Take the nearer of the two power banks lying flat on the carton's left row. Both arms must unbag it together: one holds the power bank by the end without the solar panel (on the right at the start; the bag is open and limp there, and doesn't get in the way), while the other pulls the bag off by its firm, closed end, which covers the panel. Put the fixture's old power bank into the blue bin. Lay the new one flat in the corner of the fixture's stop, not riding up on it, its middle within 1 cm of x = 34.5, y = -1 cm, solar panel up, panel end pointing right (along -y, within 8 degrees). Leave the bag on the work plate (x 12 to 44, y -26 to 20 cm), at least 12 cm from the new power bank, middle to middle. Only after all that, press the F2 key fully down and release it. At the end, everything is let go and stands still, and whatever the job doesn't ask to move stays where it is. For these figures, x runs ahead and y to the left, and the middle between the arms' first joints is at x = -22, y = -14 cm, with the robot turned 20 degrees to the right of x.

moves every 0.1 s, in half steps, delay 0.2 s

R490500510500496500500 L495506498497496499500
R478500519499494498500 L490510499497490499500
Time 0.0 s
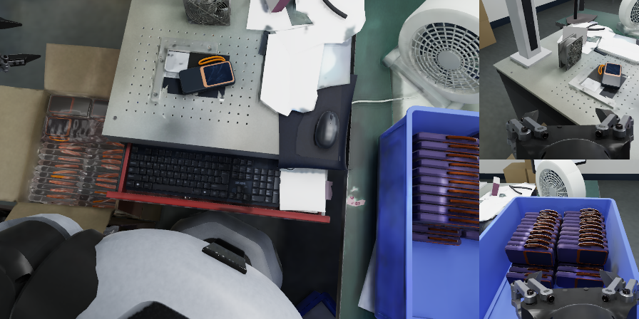C578 R646656222497558581600501503090e570628120 L392655351566560545557499418090e355627228

R451498545499486498500e502466492 L479524495495478498500
R431498562499482498500e507456492 L473534492492472498500e506484451
R408502577495474496500 L466544487489464497500e508480443
R397500587497472495500 L458554482485458497500
R389498594498470496500 L460554481484458495500
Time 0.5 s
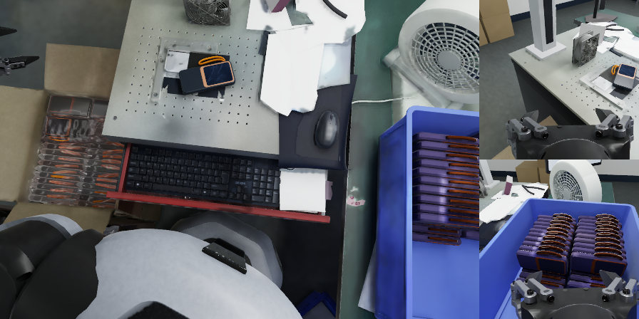C578 R636656232490559580599500512090e572623120 L387660351558561554571495429090e357627222

R391498593498470496500e544466517 L463550486486458496500e516502455
R391496593498470496500e553460526 L464550488486458496500e510476456
R391502589495470496500 L464556481485458497500
R392500590495470496500 L471560484485458497500
R390498591498468496500 L479564482485458497500e497448481
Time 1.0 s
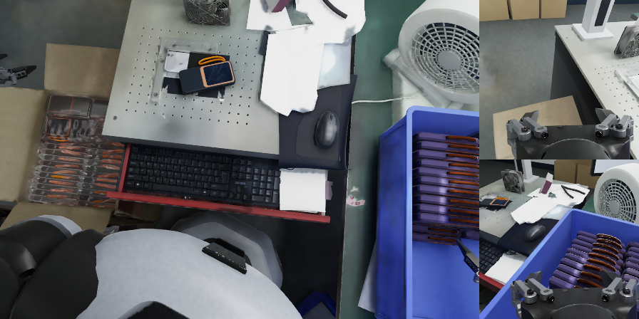C578 R610655255473561574593497536090e582617125 L375673348537566565592484464090e360625210

R392498590498470496500 L490570482485458497500e497468490
R393500588498470496500 L498572483485460497500
R393504588498470496500 L507570487484460495500
R396508586497470495500 L509566491485458494500e497520515
R398520585497470495500 L511568492486460496495e489506526
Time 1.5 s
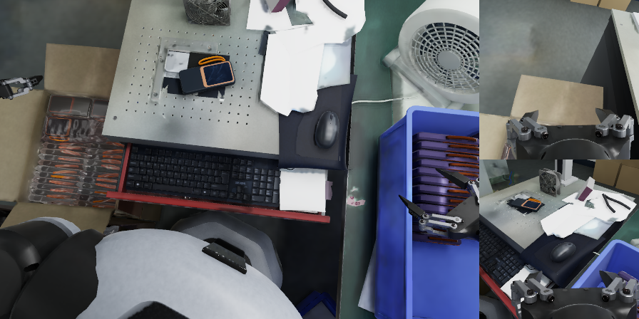C578 R584655278458564564581495559090e600609142 L369689345512574566598480505090e360620206

R400528584498472496500 L510570490486460496495
R403540582496472497500 L509570491486460496495
R403542582495472496500 L510568493488460495500e482510555
R407544584495472496500 L509568495488458495500e482508564
R405542585498472496500 L503572489485458497500
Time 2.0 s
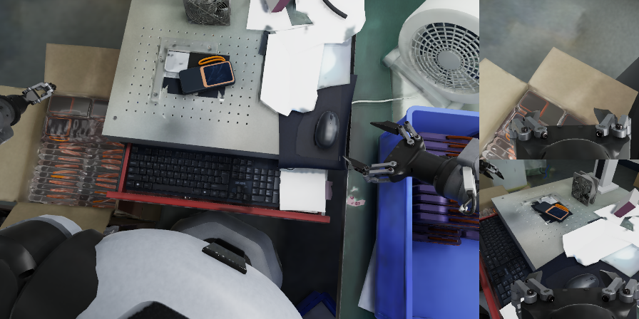C578 R558661300445567551563493577090e616597175 L369706343490581557587479545085e359627213

R409542588498474496500 L504572491485458494500
R406540587497474495500 L505570493485458494500
R409540588497474495500 L501570493486458496500
R408538591498472496500 L502568495486458496500
R411540592498474496500 L501570493485456497494
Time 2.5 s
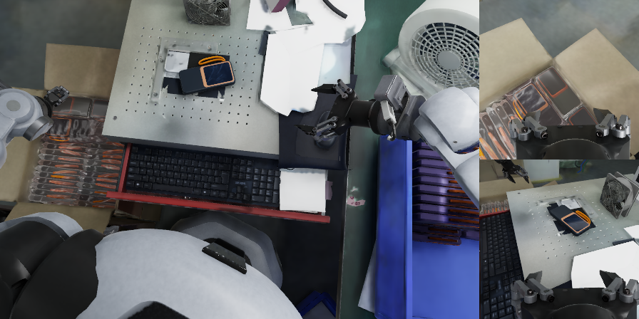C578 R533671321437570534541493591090e615593217 L369723340474588540562483577084e358634229

R412540593498474496500 L500570496486456496494
R412540593498474496500 L500570496486458496495
R414540597500476496500 L498570492486456496500e518524575
R422534588500478496500 L500560496487460498500e516514571
R433530577500482496500 L493552495488466499500
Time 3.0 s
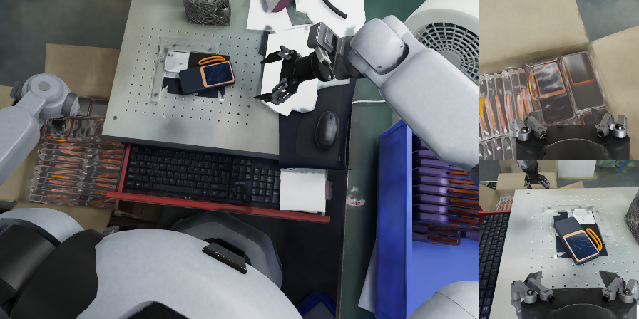C578 R508681342433573515516495599090e596598253 L369741338467593516526492596079e362645246

R457522560501488497500e420540557 L497540495492476498500
R475514541499494498500e444534535 L498528496495484498500e505500529
R495506523 L499512498497492499500e498488522
R497500511 L494502501
hold
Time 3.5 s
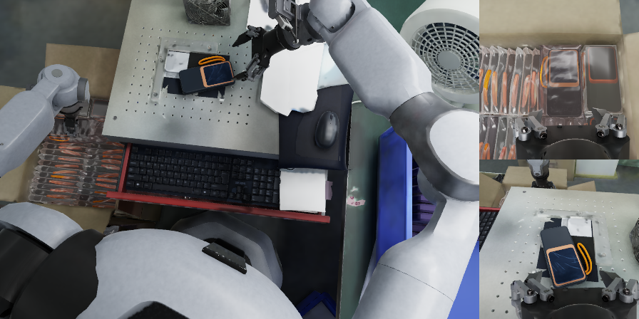C578 R495687356433574505503495600090e575606271 L369751337466594502504499600078e365648257

hold
hold
R492512498 L495510498500502500500
R484522495 L492520498500504500500
R469542489 L484540491498508501500
R459558488500502500500 L478552489498510501500e501500502
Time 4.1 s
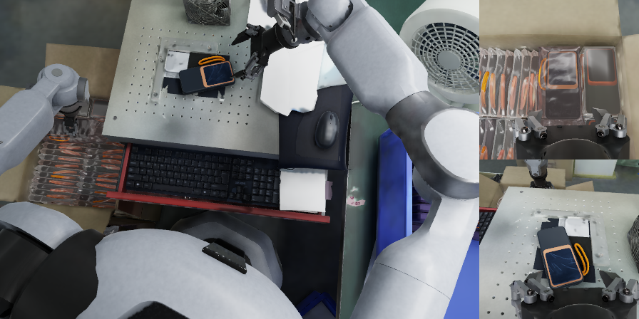C578 R494688356433574506503495600090e574607272 L368752337466594502504499600078e365647258

R463558486 L480550488e500500504
R472550486 L480540493
R486534487498496501500 L487532500
R494528485498492501500 L488530499
R508516485500490500500 L492520502
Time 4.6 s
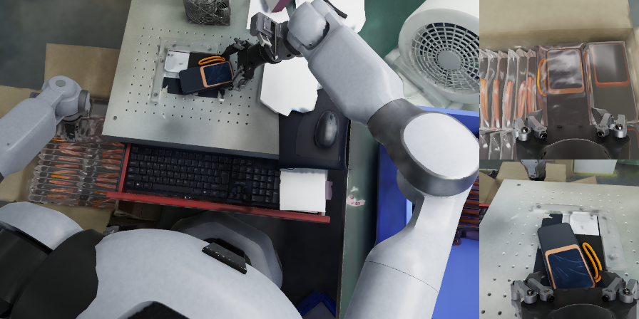C578 R487699355433574507504495600090e571613272 L364762336466594504509500600078e366649258

R512508480500488500500 L496514500
R511504483500490500500 L498506501500502500472
R509504488500492500500 L500504500500502500472
R505504493499496498460 L500500500500502500480
R504504498499500498460 L499500498500500500482
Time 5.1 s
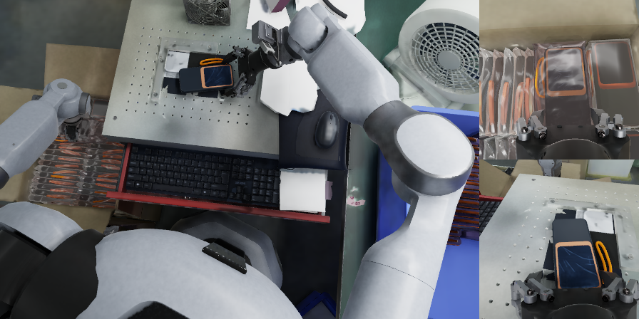C578 R487702350432574500495495600090e570615273 L363767336466594504510500600070e367651258

R499502498500500500470 L499500498500500500482
R499500498500500500480 L499500498500500500482
R499500498500500500480
R499500498500500500480
hold
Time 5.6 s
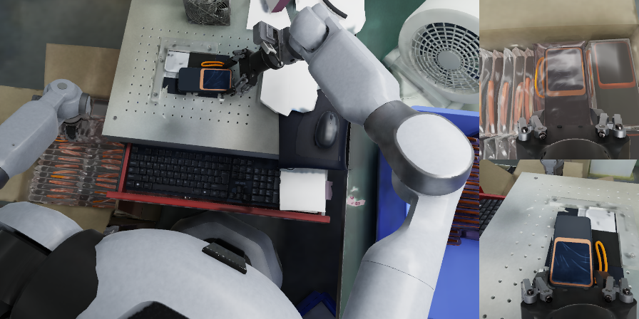C578 R488703350433574499494495600071e570615273 L363767336466594504510500600069e367651258

hold
R503492496 L500492500
R506486494 L500484500
R518466488 L500458504501506502490
R526452481502502499490 L499436512504510503490
R544442463503510501490 L501412518506520506490
R553440442503512501490 L503400519506530511490
R569446417502516499490 L505392522508540514490
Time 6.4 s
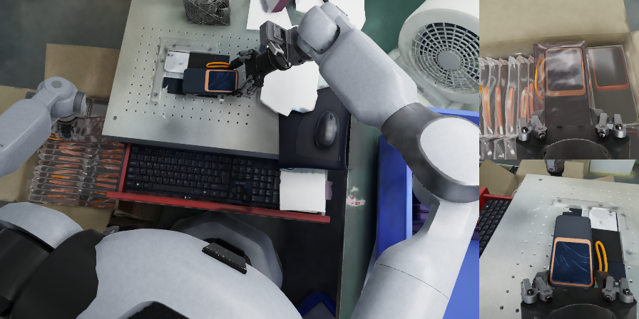C578 R493697346433575501496496600071e578610268 L362758335465593506515500599069e363644257

R569448406502518499490 L508392523509546516490
R574452396502520499490 L510392522509550516490
R572452397504520498490 L510390522508550514490
R573452399504520498490 L511392521509548513490
R573452399502520499490 L512396523511546512490
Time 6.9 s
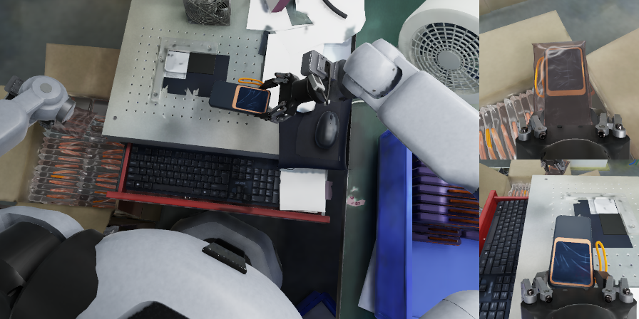C578 R513686326437576514515494599071e604599243 L362732340459588525550498587069e355625251

R576454402502520499490 L523412517512546509490
R577454403504522498490e538496336 L529422516511546508490
R578454405505522497490e523502328 L538438511511546503490
R576452404504522500490 L543446513513548502490
R577454406504522498490 L545452507511548503490
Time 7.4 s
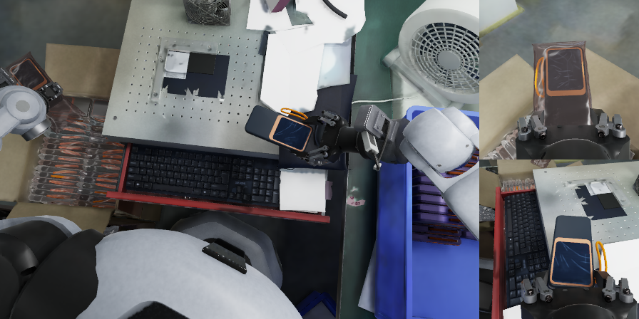C578 R535676301443577527534492594071e617594204 L367711344467581549581498558069e352616234

R579456407504522498490 L544452506510546501490
R578454410505522497490 L543452508512546501490
R581454411505524497490 L541452508513546502490
R582454412505522497490 L541454508511546503490
R586456415505522497490 L541454508511548503490e505456479
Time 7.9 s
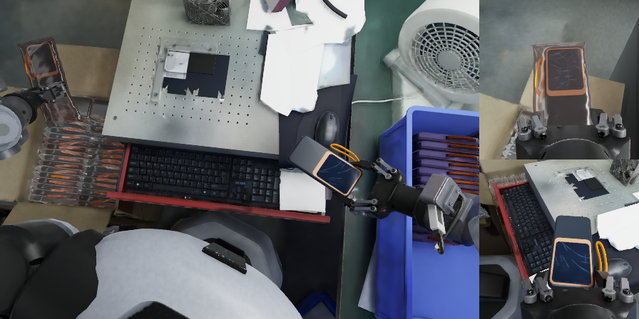C578 R556666276451578539552490585071e611601161 L378699346491575566598496518069e354609220

R594462422504522495490 L539454509511548503490e504462486
R600468425504520495490 L534456509511546503490
R610476429504518495490 L538460507507544505490
R618484432503518496490e444500451 L539466504506544506490
R620488433502516495490e456482460 L544476501500546509490e495502516
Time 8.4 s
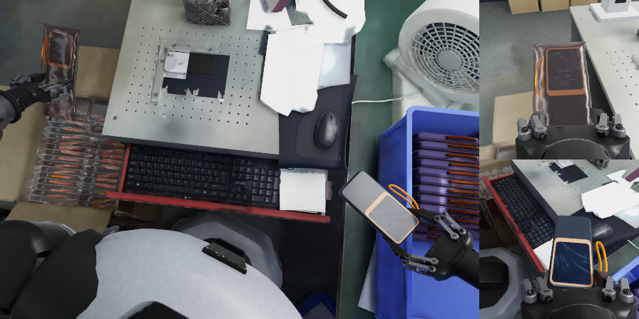C578 R578657254461579548565487575071e592615133 L390689347520569569596498474069e355600215

R623490429500516496490 L542486498497546511490e492512523
R622490427500516496490 L546488500497544511490
R622490427503516496490e476454477 L546492498496544514490
R607508433498508496490 L547494495494546515490e490504549
R595526437496502497490 L549494494494546515490e489516551
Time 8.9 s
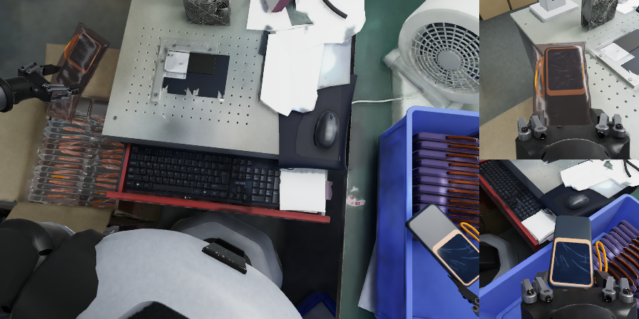C578 R606655236470579553572483567071e582613125 L401686345540574555578505437069e354598221

R563560452493486499490 L549490498494546515490
R543586461489476501490e541460530 L550492496494546515490
R519614476486468503490e560470547 L550494496494546515490e494516565
R511626483485466506490 L549496494494546515490e497526565
R502632492487468509490 L554490498495546512490
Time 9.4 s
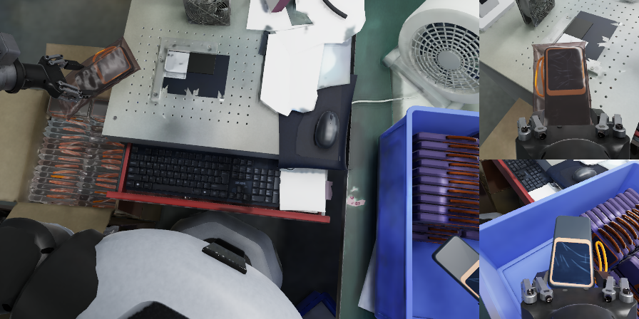C578 R623669224465583544563486576071e587603128 L413686341546583530544508410069e351597236

R506630499488472511490 L552492495493546513490
R506616499490478510490 L549494494494546515490
R507600501491484509490 L551496493494546515490e511520583
R506568499497492506490 L547494495495542512490e514522576
R506546499 L545492499496536509490
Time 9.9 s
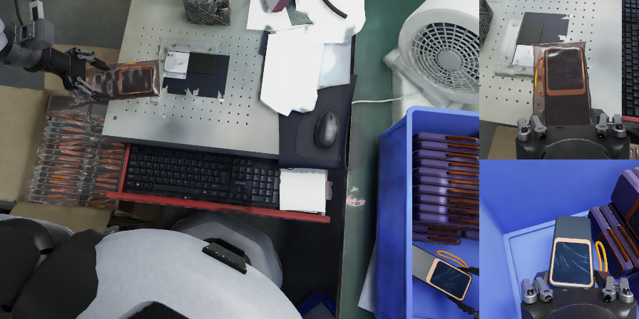C578 R623700223450583525541498591071e603602145 L425686338541591505503504400069e352600255

R506524499 L529496498497524506490
R502514499 L521496500497516504490
R503506501 L507498501498508501490
L506496503
L501496502
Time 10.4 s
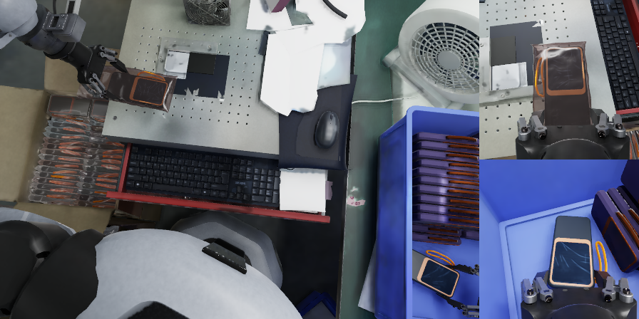C578 R623709223447582523539500592071e608603152 L432686337535593492479499402069e355603268

L503496501
L503496501
L503496501
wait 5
R500498500498500501520
R500498500498500501520
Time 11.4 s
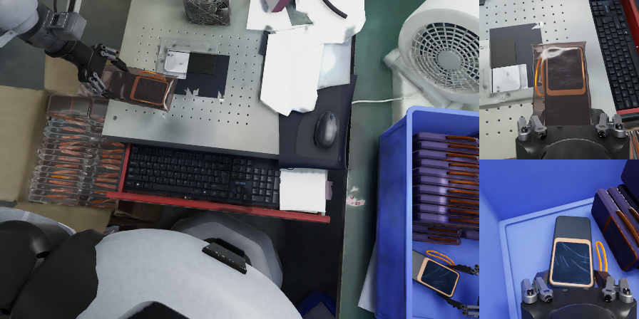C578 R624709223448582523539499592071e608603152 L432685337535593492478499402069e355603269

R500500500500500500517
R499500498500500500505
R496486500499502498500
R490474503501506497500
R483442511503512494500
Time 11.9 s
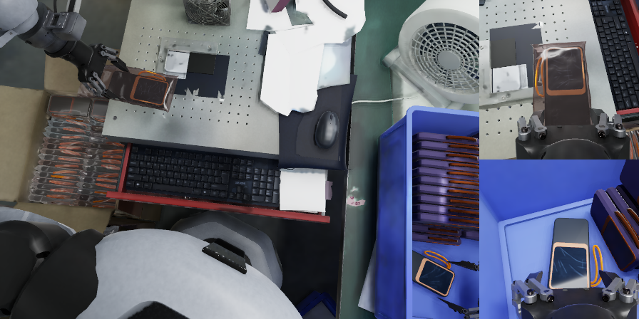C578 R624708223448582523540500592089e607603151 L432685337535593492478499402069e355603269

R476418515504518491500
R467390527508520489500e434518415
R458380532509522488500e429522420
R449380548511520487500
R445384550509516488500
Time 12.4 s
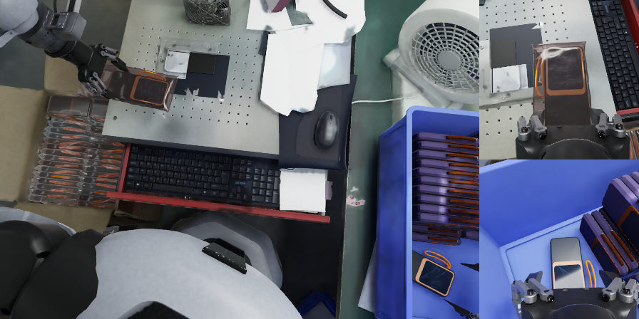C578 R620693225456585530552497585089e598602138 L432685337535593492478499402069e355603269

R435394560510510490500
R431404562513508491500e476490481
R416430564518502490500e476484481
R406452558519496490500
R388478558523488492500
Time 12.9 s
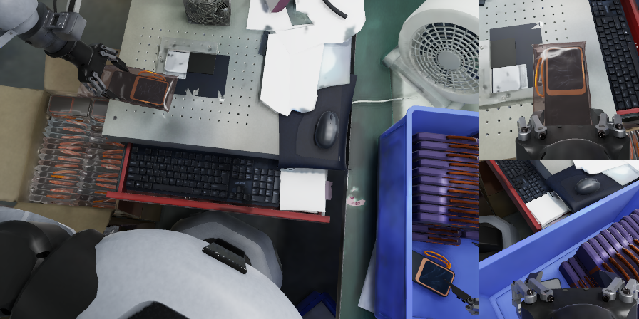C578 R605664240471584546564481574089e586605127 L432685337535593492478499402069e355603269

R379492563527484492500
R379506566527482492500
R382508571527480492500
R388514579527480492495
R394518585528480494495
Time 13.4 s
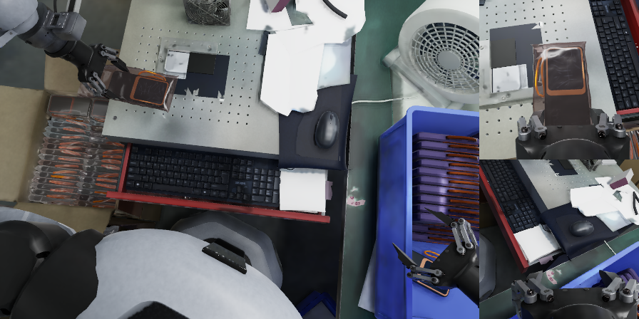C578 R580659257473574562555459573089e583605124 L432685337535593492478499402069e355603269

R396522588528480494492
R398526589526480493495
R397526587526480493493
R400526588526480493495
R401526586524480494493
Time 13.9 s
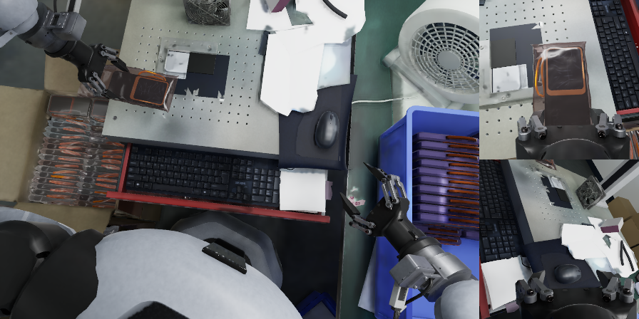C578 R556663281468557576539435566081e597604139 L432685337535593492478499402069e355603269

R404528588526482493495
R402530580526482493493
R398532571526482493495
R391534555527482492491e520518680
R383536541527482490493e503522682
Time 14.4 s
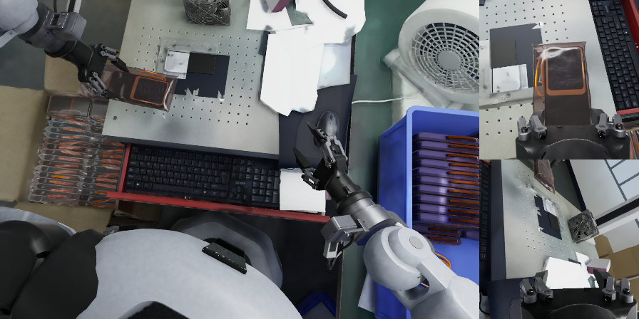C578 R531667304459539582524418551072e616606178 L432685337535593492478499402069e355603269

R377540525524482489489
R374538523526482493492
R372540519527482492488e447556658
R375540522527484490492e432550655
R373538521527482490488
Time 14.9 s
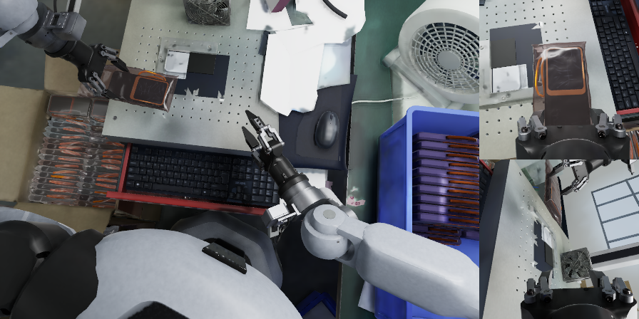C578 R501674314448520583511405530057e614617219 L432685337535593492478499402069e355603269

R374538523527482492492
R389536522525486491489e409542604
R402530521523488492492e412524593
R433522516517490493495
R461518512511494494500
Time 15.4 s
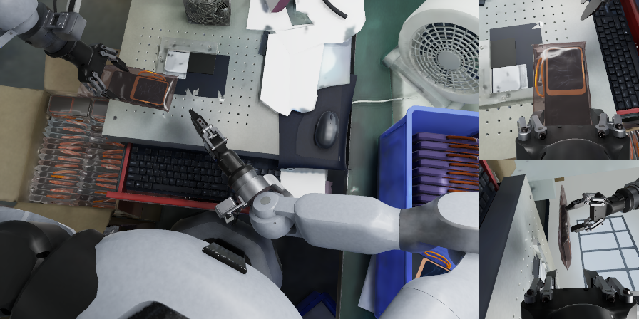C578 R470681319438505578502400507041e595629250 L432685337535593492478499402069e355603269

R485510506
R494504501e489494513
Re493494508
hold
hold
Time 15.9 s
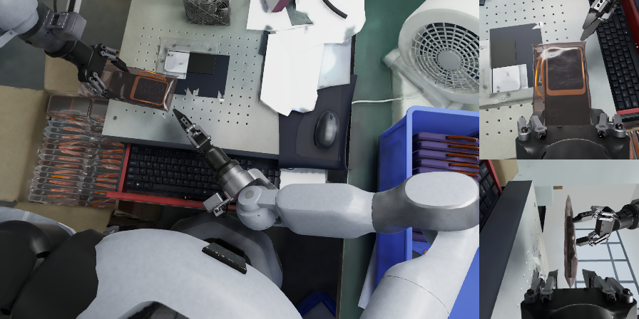C578 R462683321435501576499400501038e586631258 L432685337535593492478499402069e355603269

hold
R493500508
R487500514
R471496531
R461496546e456494535
R455492552501500502495e449492541
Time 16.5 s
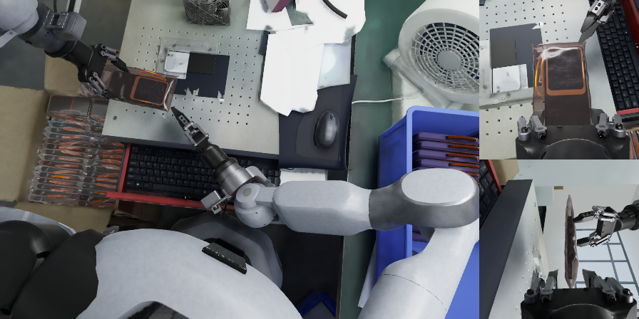C578 R461684323435502576498400500038e585631259 L432685337535593492478499402069e355603269

R458492552503500501495
R469496539501502502491
R479496528500502500491
R491500512498500501491e487494509
R497498506500500500491
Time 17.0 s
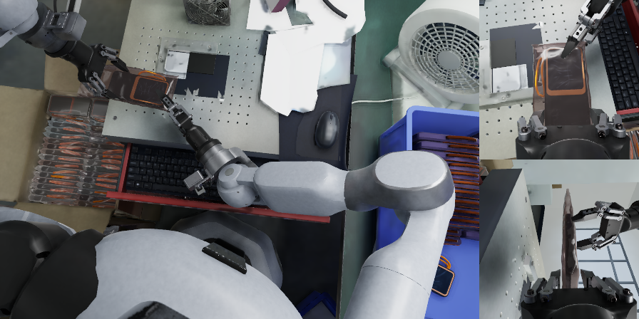C578 R452682334435501576499400500033e575630266 L432685337535593492478499402069e355603269

R500500500500500500491
R499500498500500500491
R499500498500500500491
R499500498500500500491
R499502498500500500491
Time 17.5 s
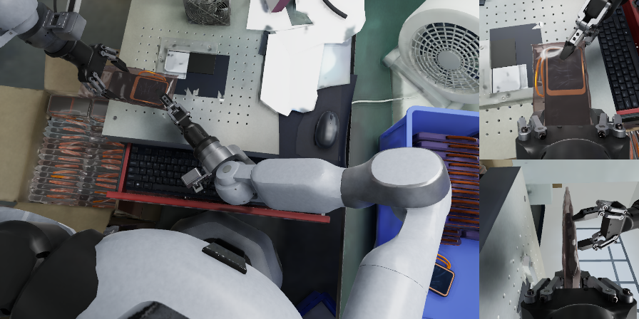C578 R451682335435501576499400500021e573630268 L432685337535593492478499402069e355603269

R499502498500500500495
R505502497500500500495
R510502497500500500495
R526502493500500500506
R539502492
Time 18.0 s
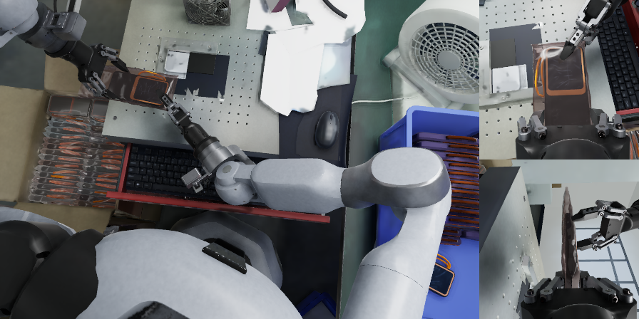C578 R451682335435501576499400500020e573630268 L432685337535593492478499402069e355603269

R559504491 L494502506
R572504490e544468481 L487504509
R581504490e548464476 L489504508
R583504489 L488502507
R586504487497502499500 L488502507
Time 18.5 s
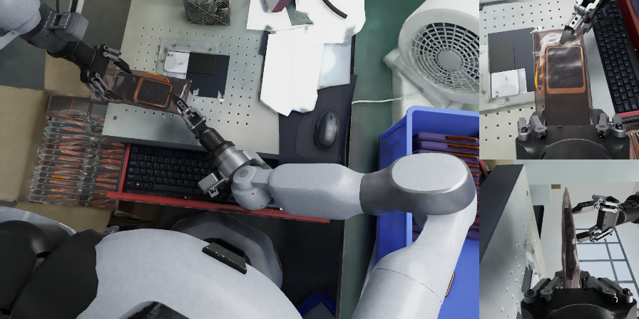C578 R461682332434500575500400500021e581625264 L434685336536593491477499403069e355603269

R585506488493500499500 L488502504
R583512489483500502500 L493502504
R587518492474500503500 L491502505
R575514491465496507500e541428466
R572514495459496508500e536422467 L504500498
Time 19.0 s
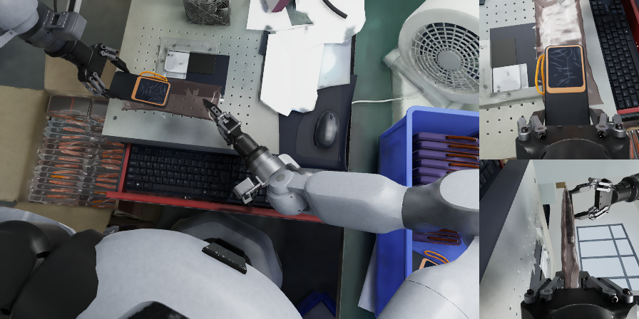C578 R481685328434507575501400510020e594616255 L432685337535593492478500402069e355603269

R574516494456496508500 L511504508
R574516494456496508500 L517508518
R567514498461496508500 L534516541500496500490
R563512502467496506500 L547522557500494500490
R548508504478498505500 L560528570500494500490
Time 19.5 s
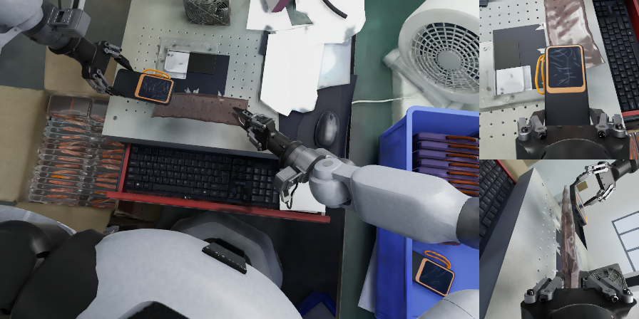C578 R498690325429529564507413548019e603600246 L435686340535593492479500402069e357603273

R533504507488500502500 L565532578498494501490
R515500503496500500540 L570532571498494501490
R507498505500500500540e507504492 L571530559500492500490
R504498503500500500540e505506493 L564526538500494500490
R502496504500500500540 L558522523498496501490e540492549
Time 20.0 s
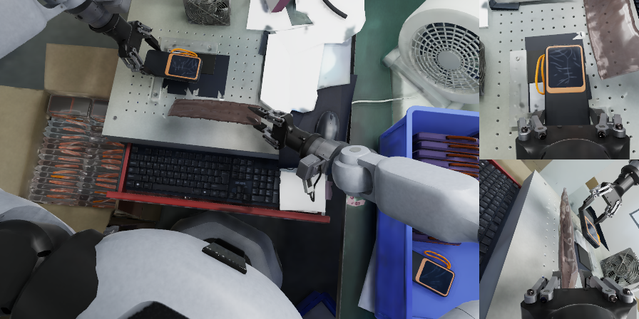C578 R506692325427537558509421561038e605595242 L451693357536593494485500401069e367604292

R500496504502500499530 L542514514e530488534
R500494504503500501518 L525508512501498502490
R501498493501500502505 L508504507
R502500483
R505504463
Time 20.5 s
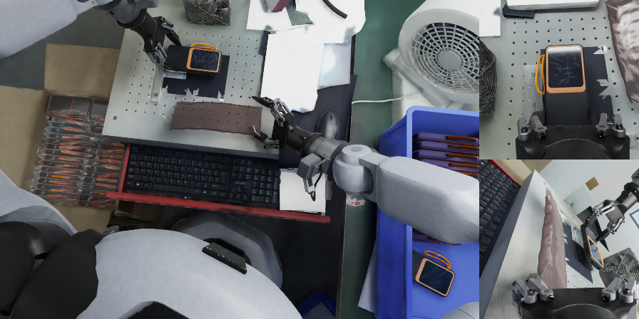C578 R507692325427536558509421561089e606596241 L462696363536593495488500401069e375603302

R506504449
R509500441
R506492440
R504464445
R502438453e525464432
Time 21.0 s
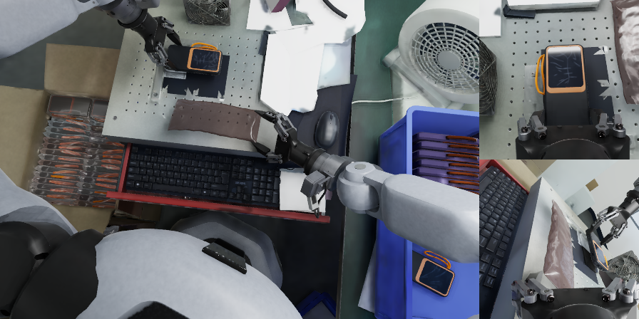C578 R509692315427536558509421561089e609595234 L462696363536593496488500401069e375603302

R500434470e519466438
R497444481
R496468493
R498488496
hold
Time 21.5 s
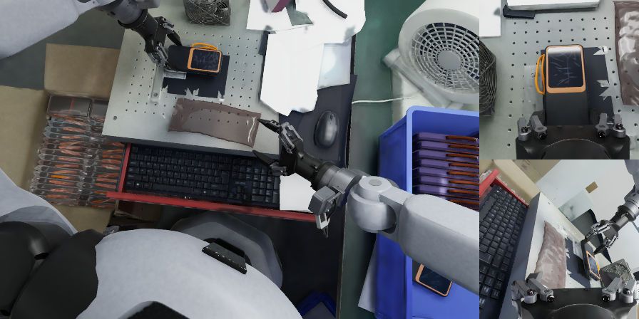C578 R509680307427536558509421561089e613588223 L462697363536593495488500401069e375603302

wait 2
L498504501
L498506501
L495512503
L492518507
L491520505
L493518504499498498490
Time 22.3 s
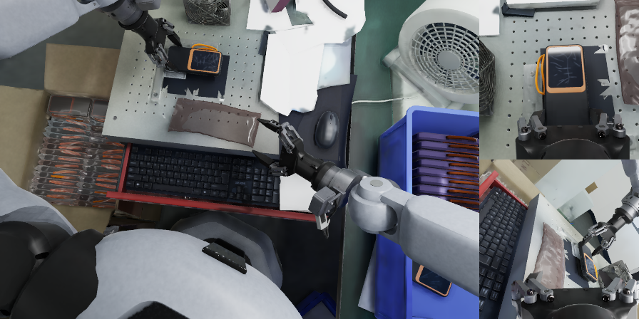C578 R509679306427536558509421561089e613587222 L462698363536593495488500401069e375603302

L496514502
L496514502
L498508501
L499506503e504490503
Le504488503
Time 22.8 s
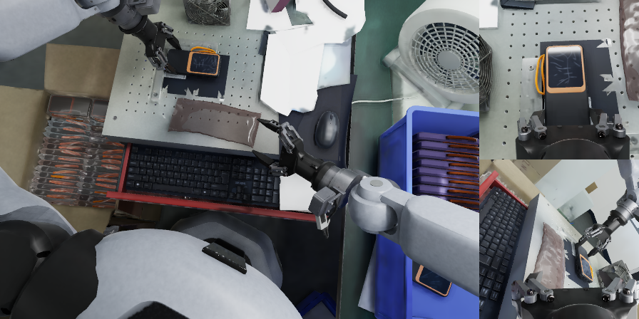C578 R509679306427536558509421561089e613587222 L461702363536593495489499401069e376604302

L497500504
L497498504503500501514
L497498504503500501507
L498498501500500500505
hold
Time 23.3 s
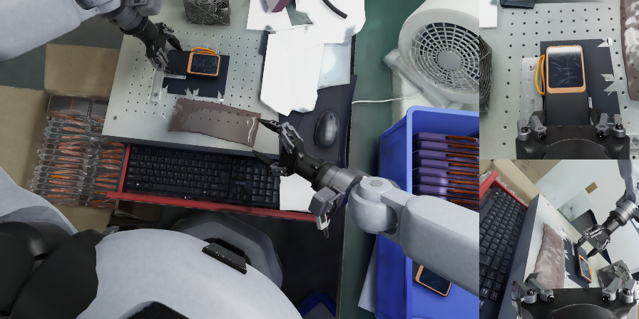C578 R509679306427536558509421561089e613587222 L461703363537593496489500401073e376603303

hold
hold
hold
L500494500
L498490501
L497476499
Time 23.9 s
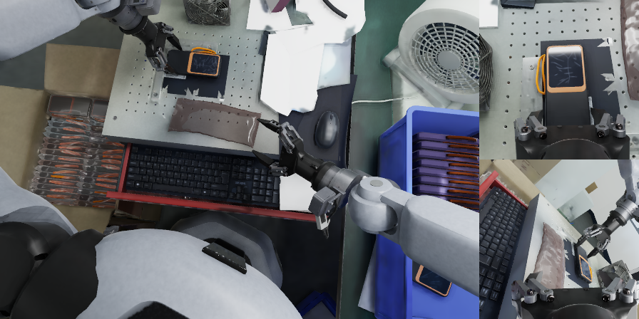C578 R509679306427536558509421561089e613587222 L461702363537593496489500401075e376602303

L497466499
L494458489502496499500
L489458479501492497500
L479470448501484493483
L475482425501476488483
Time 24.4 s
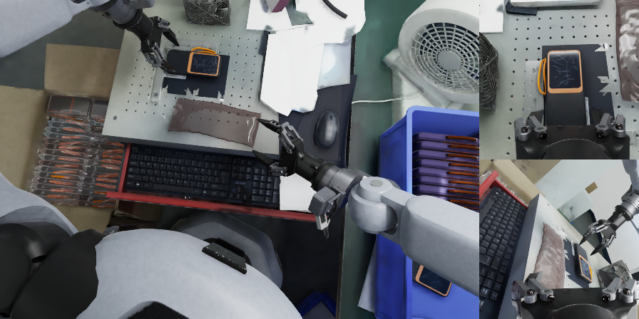C578 R509679306427536558509421561089e613587222 L459695362537593497491500400075e372602298

L466498396501468486470
L465504380501464486479
L461508369499464485470
L463508368500464484480
L464512370500464484472
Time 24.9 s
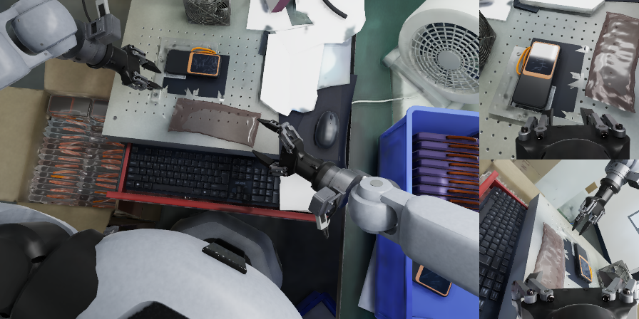C578 R509679306427536558509421561089e613587222 L452692345545589509515502401044e357604274

L468514369500464484481
L474528380499464485481
L481540385499464485491e528466346
L493556411498470488500e525478400
L501568431496476488500
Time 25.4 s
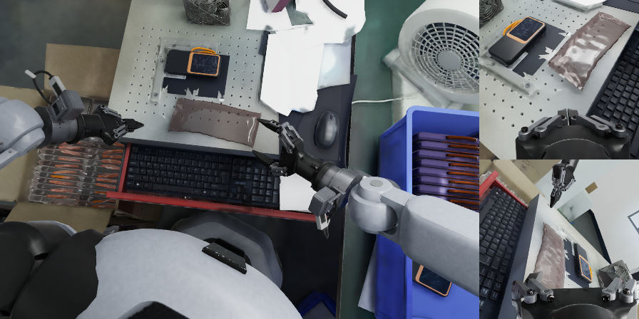C578 R509679306427536558509421561089e613587222 L441696316551582527547500412002e352603227

L510564465498486492500
L512558484496494497500
L512538501
L508524502
L504512503
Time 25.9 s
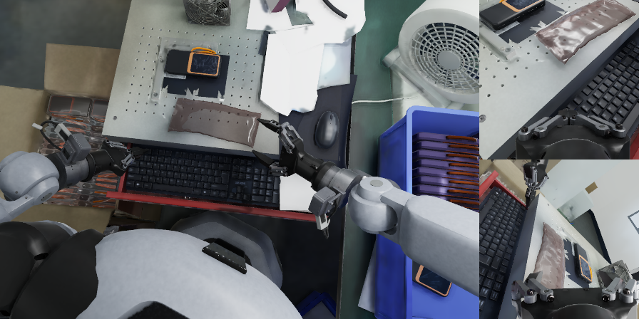C578 R509679306427536558509421561089e613587222 L442710304551578536562495422000e355604216

L502506499
hold
hold
hold
hold
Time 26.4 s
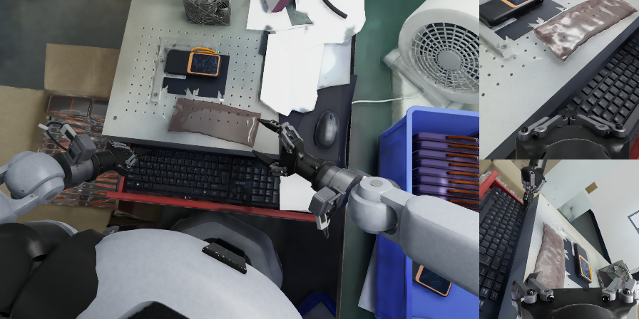C578 R509679306427536558509421561089e613587222 L443713304552578536562495422000e354606218

L501506502
L502510504
L504510503
L503508501
L503508501
L504510503
L504512503
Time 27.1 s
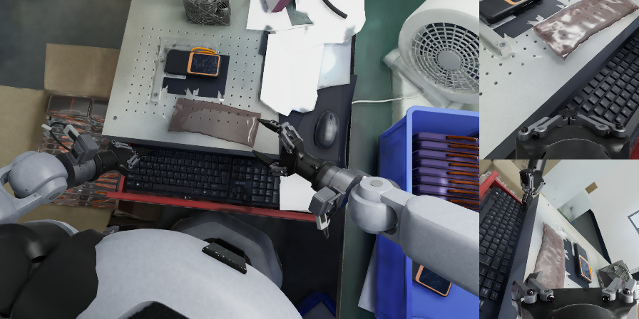C578 R509679306427536558509421561089e613587222 L443715304551578536562495422000e354607220

L504510503
L501510502
L504510503
L504510503
L503508501
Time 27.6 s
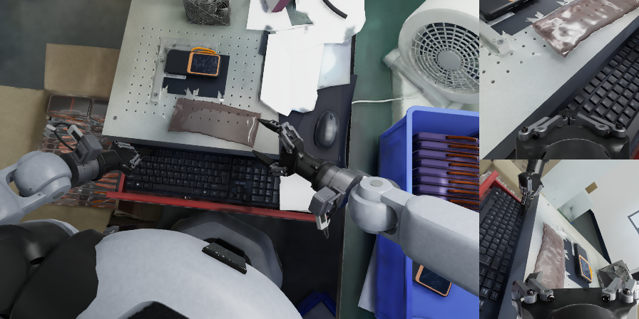C578 R509679306427536558509421561089e613587222 L444717305551578536562495422000e353609222

L500508500
L500508500
L500508500
L500508500
L500508500
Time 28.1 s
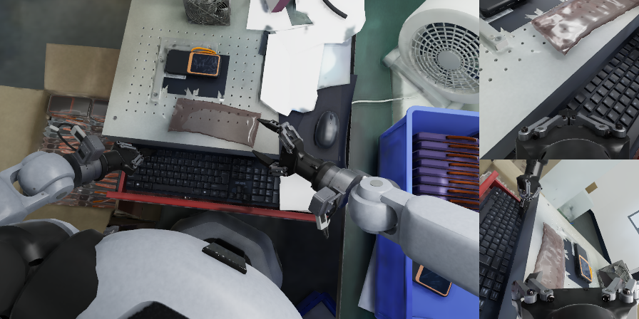C578 R509679306427536558509421561089e613587222 L444719305551578536562495422000e353610224

L499508498
L500500500
L500500500500500500500
hold
hold
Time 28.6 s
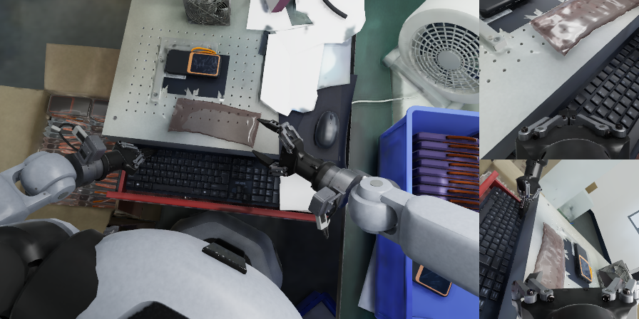C578 R509679306427536558509421561089e613587222 L445719306552577536562495422000e353611224

L495478496
L491454491
L480422484
L471404475
L466412475501500502540
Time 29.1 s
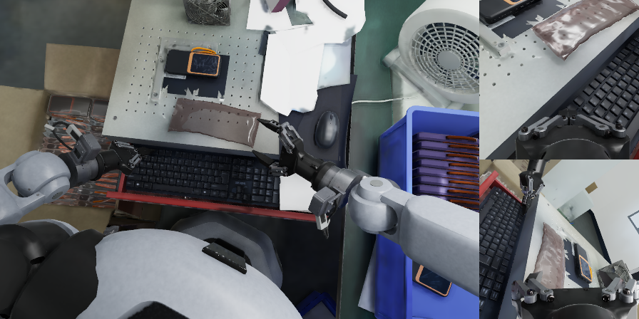C578 R509679306427536558509421561089e613587222 L444713304552577536562495421000e354607219

L469426476501500502540e543462404
L482460487500500500540e531490435
L494484501503498501522
L501496502502500499510
hold
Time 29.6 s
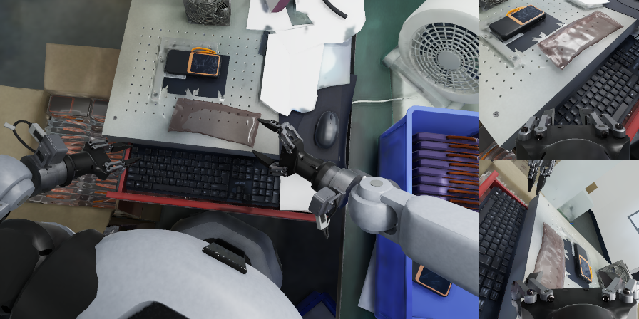C578 R509679306427536558509421561089e613587222 L437697299552577536562495422043e361597201

hold
hold
hold
hold
hold
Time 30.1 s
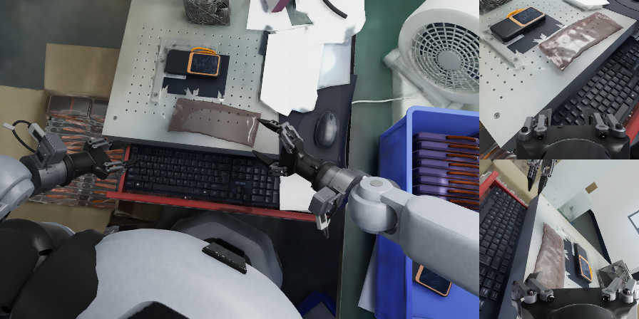C578 R509679306427536558509421561089e613587222 L437697300552577537562495422049e362597200

hold
hold
hold
hold
hold
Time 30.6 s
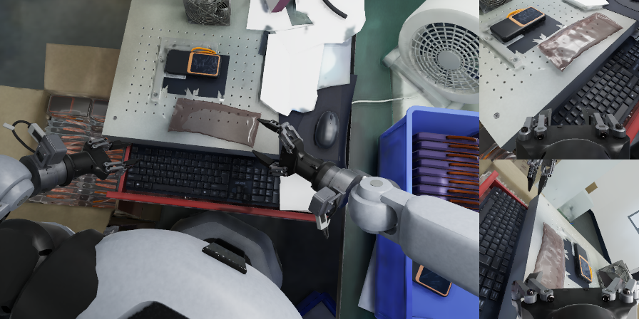C578 R509679306427536558509421561089e613587222 L437697299552577536562495422049e362597200

hold
hold
hold
hold
hold
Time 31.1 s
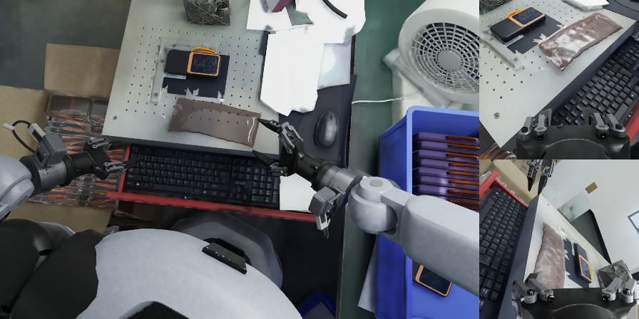C578 R509679306427536558509421561089e613587222 L437697299552577536562495422049e362597200

done
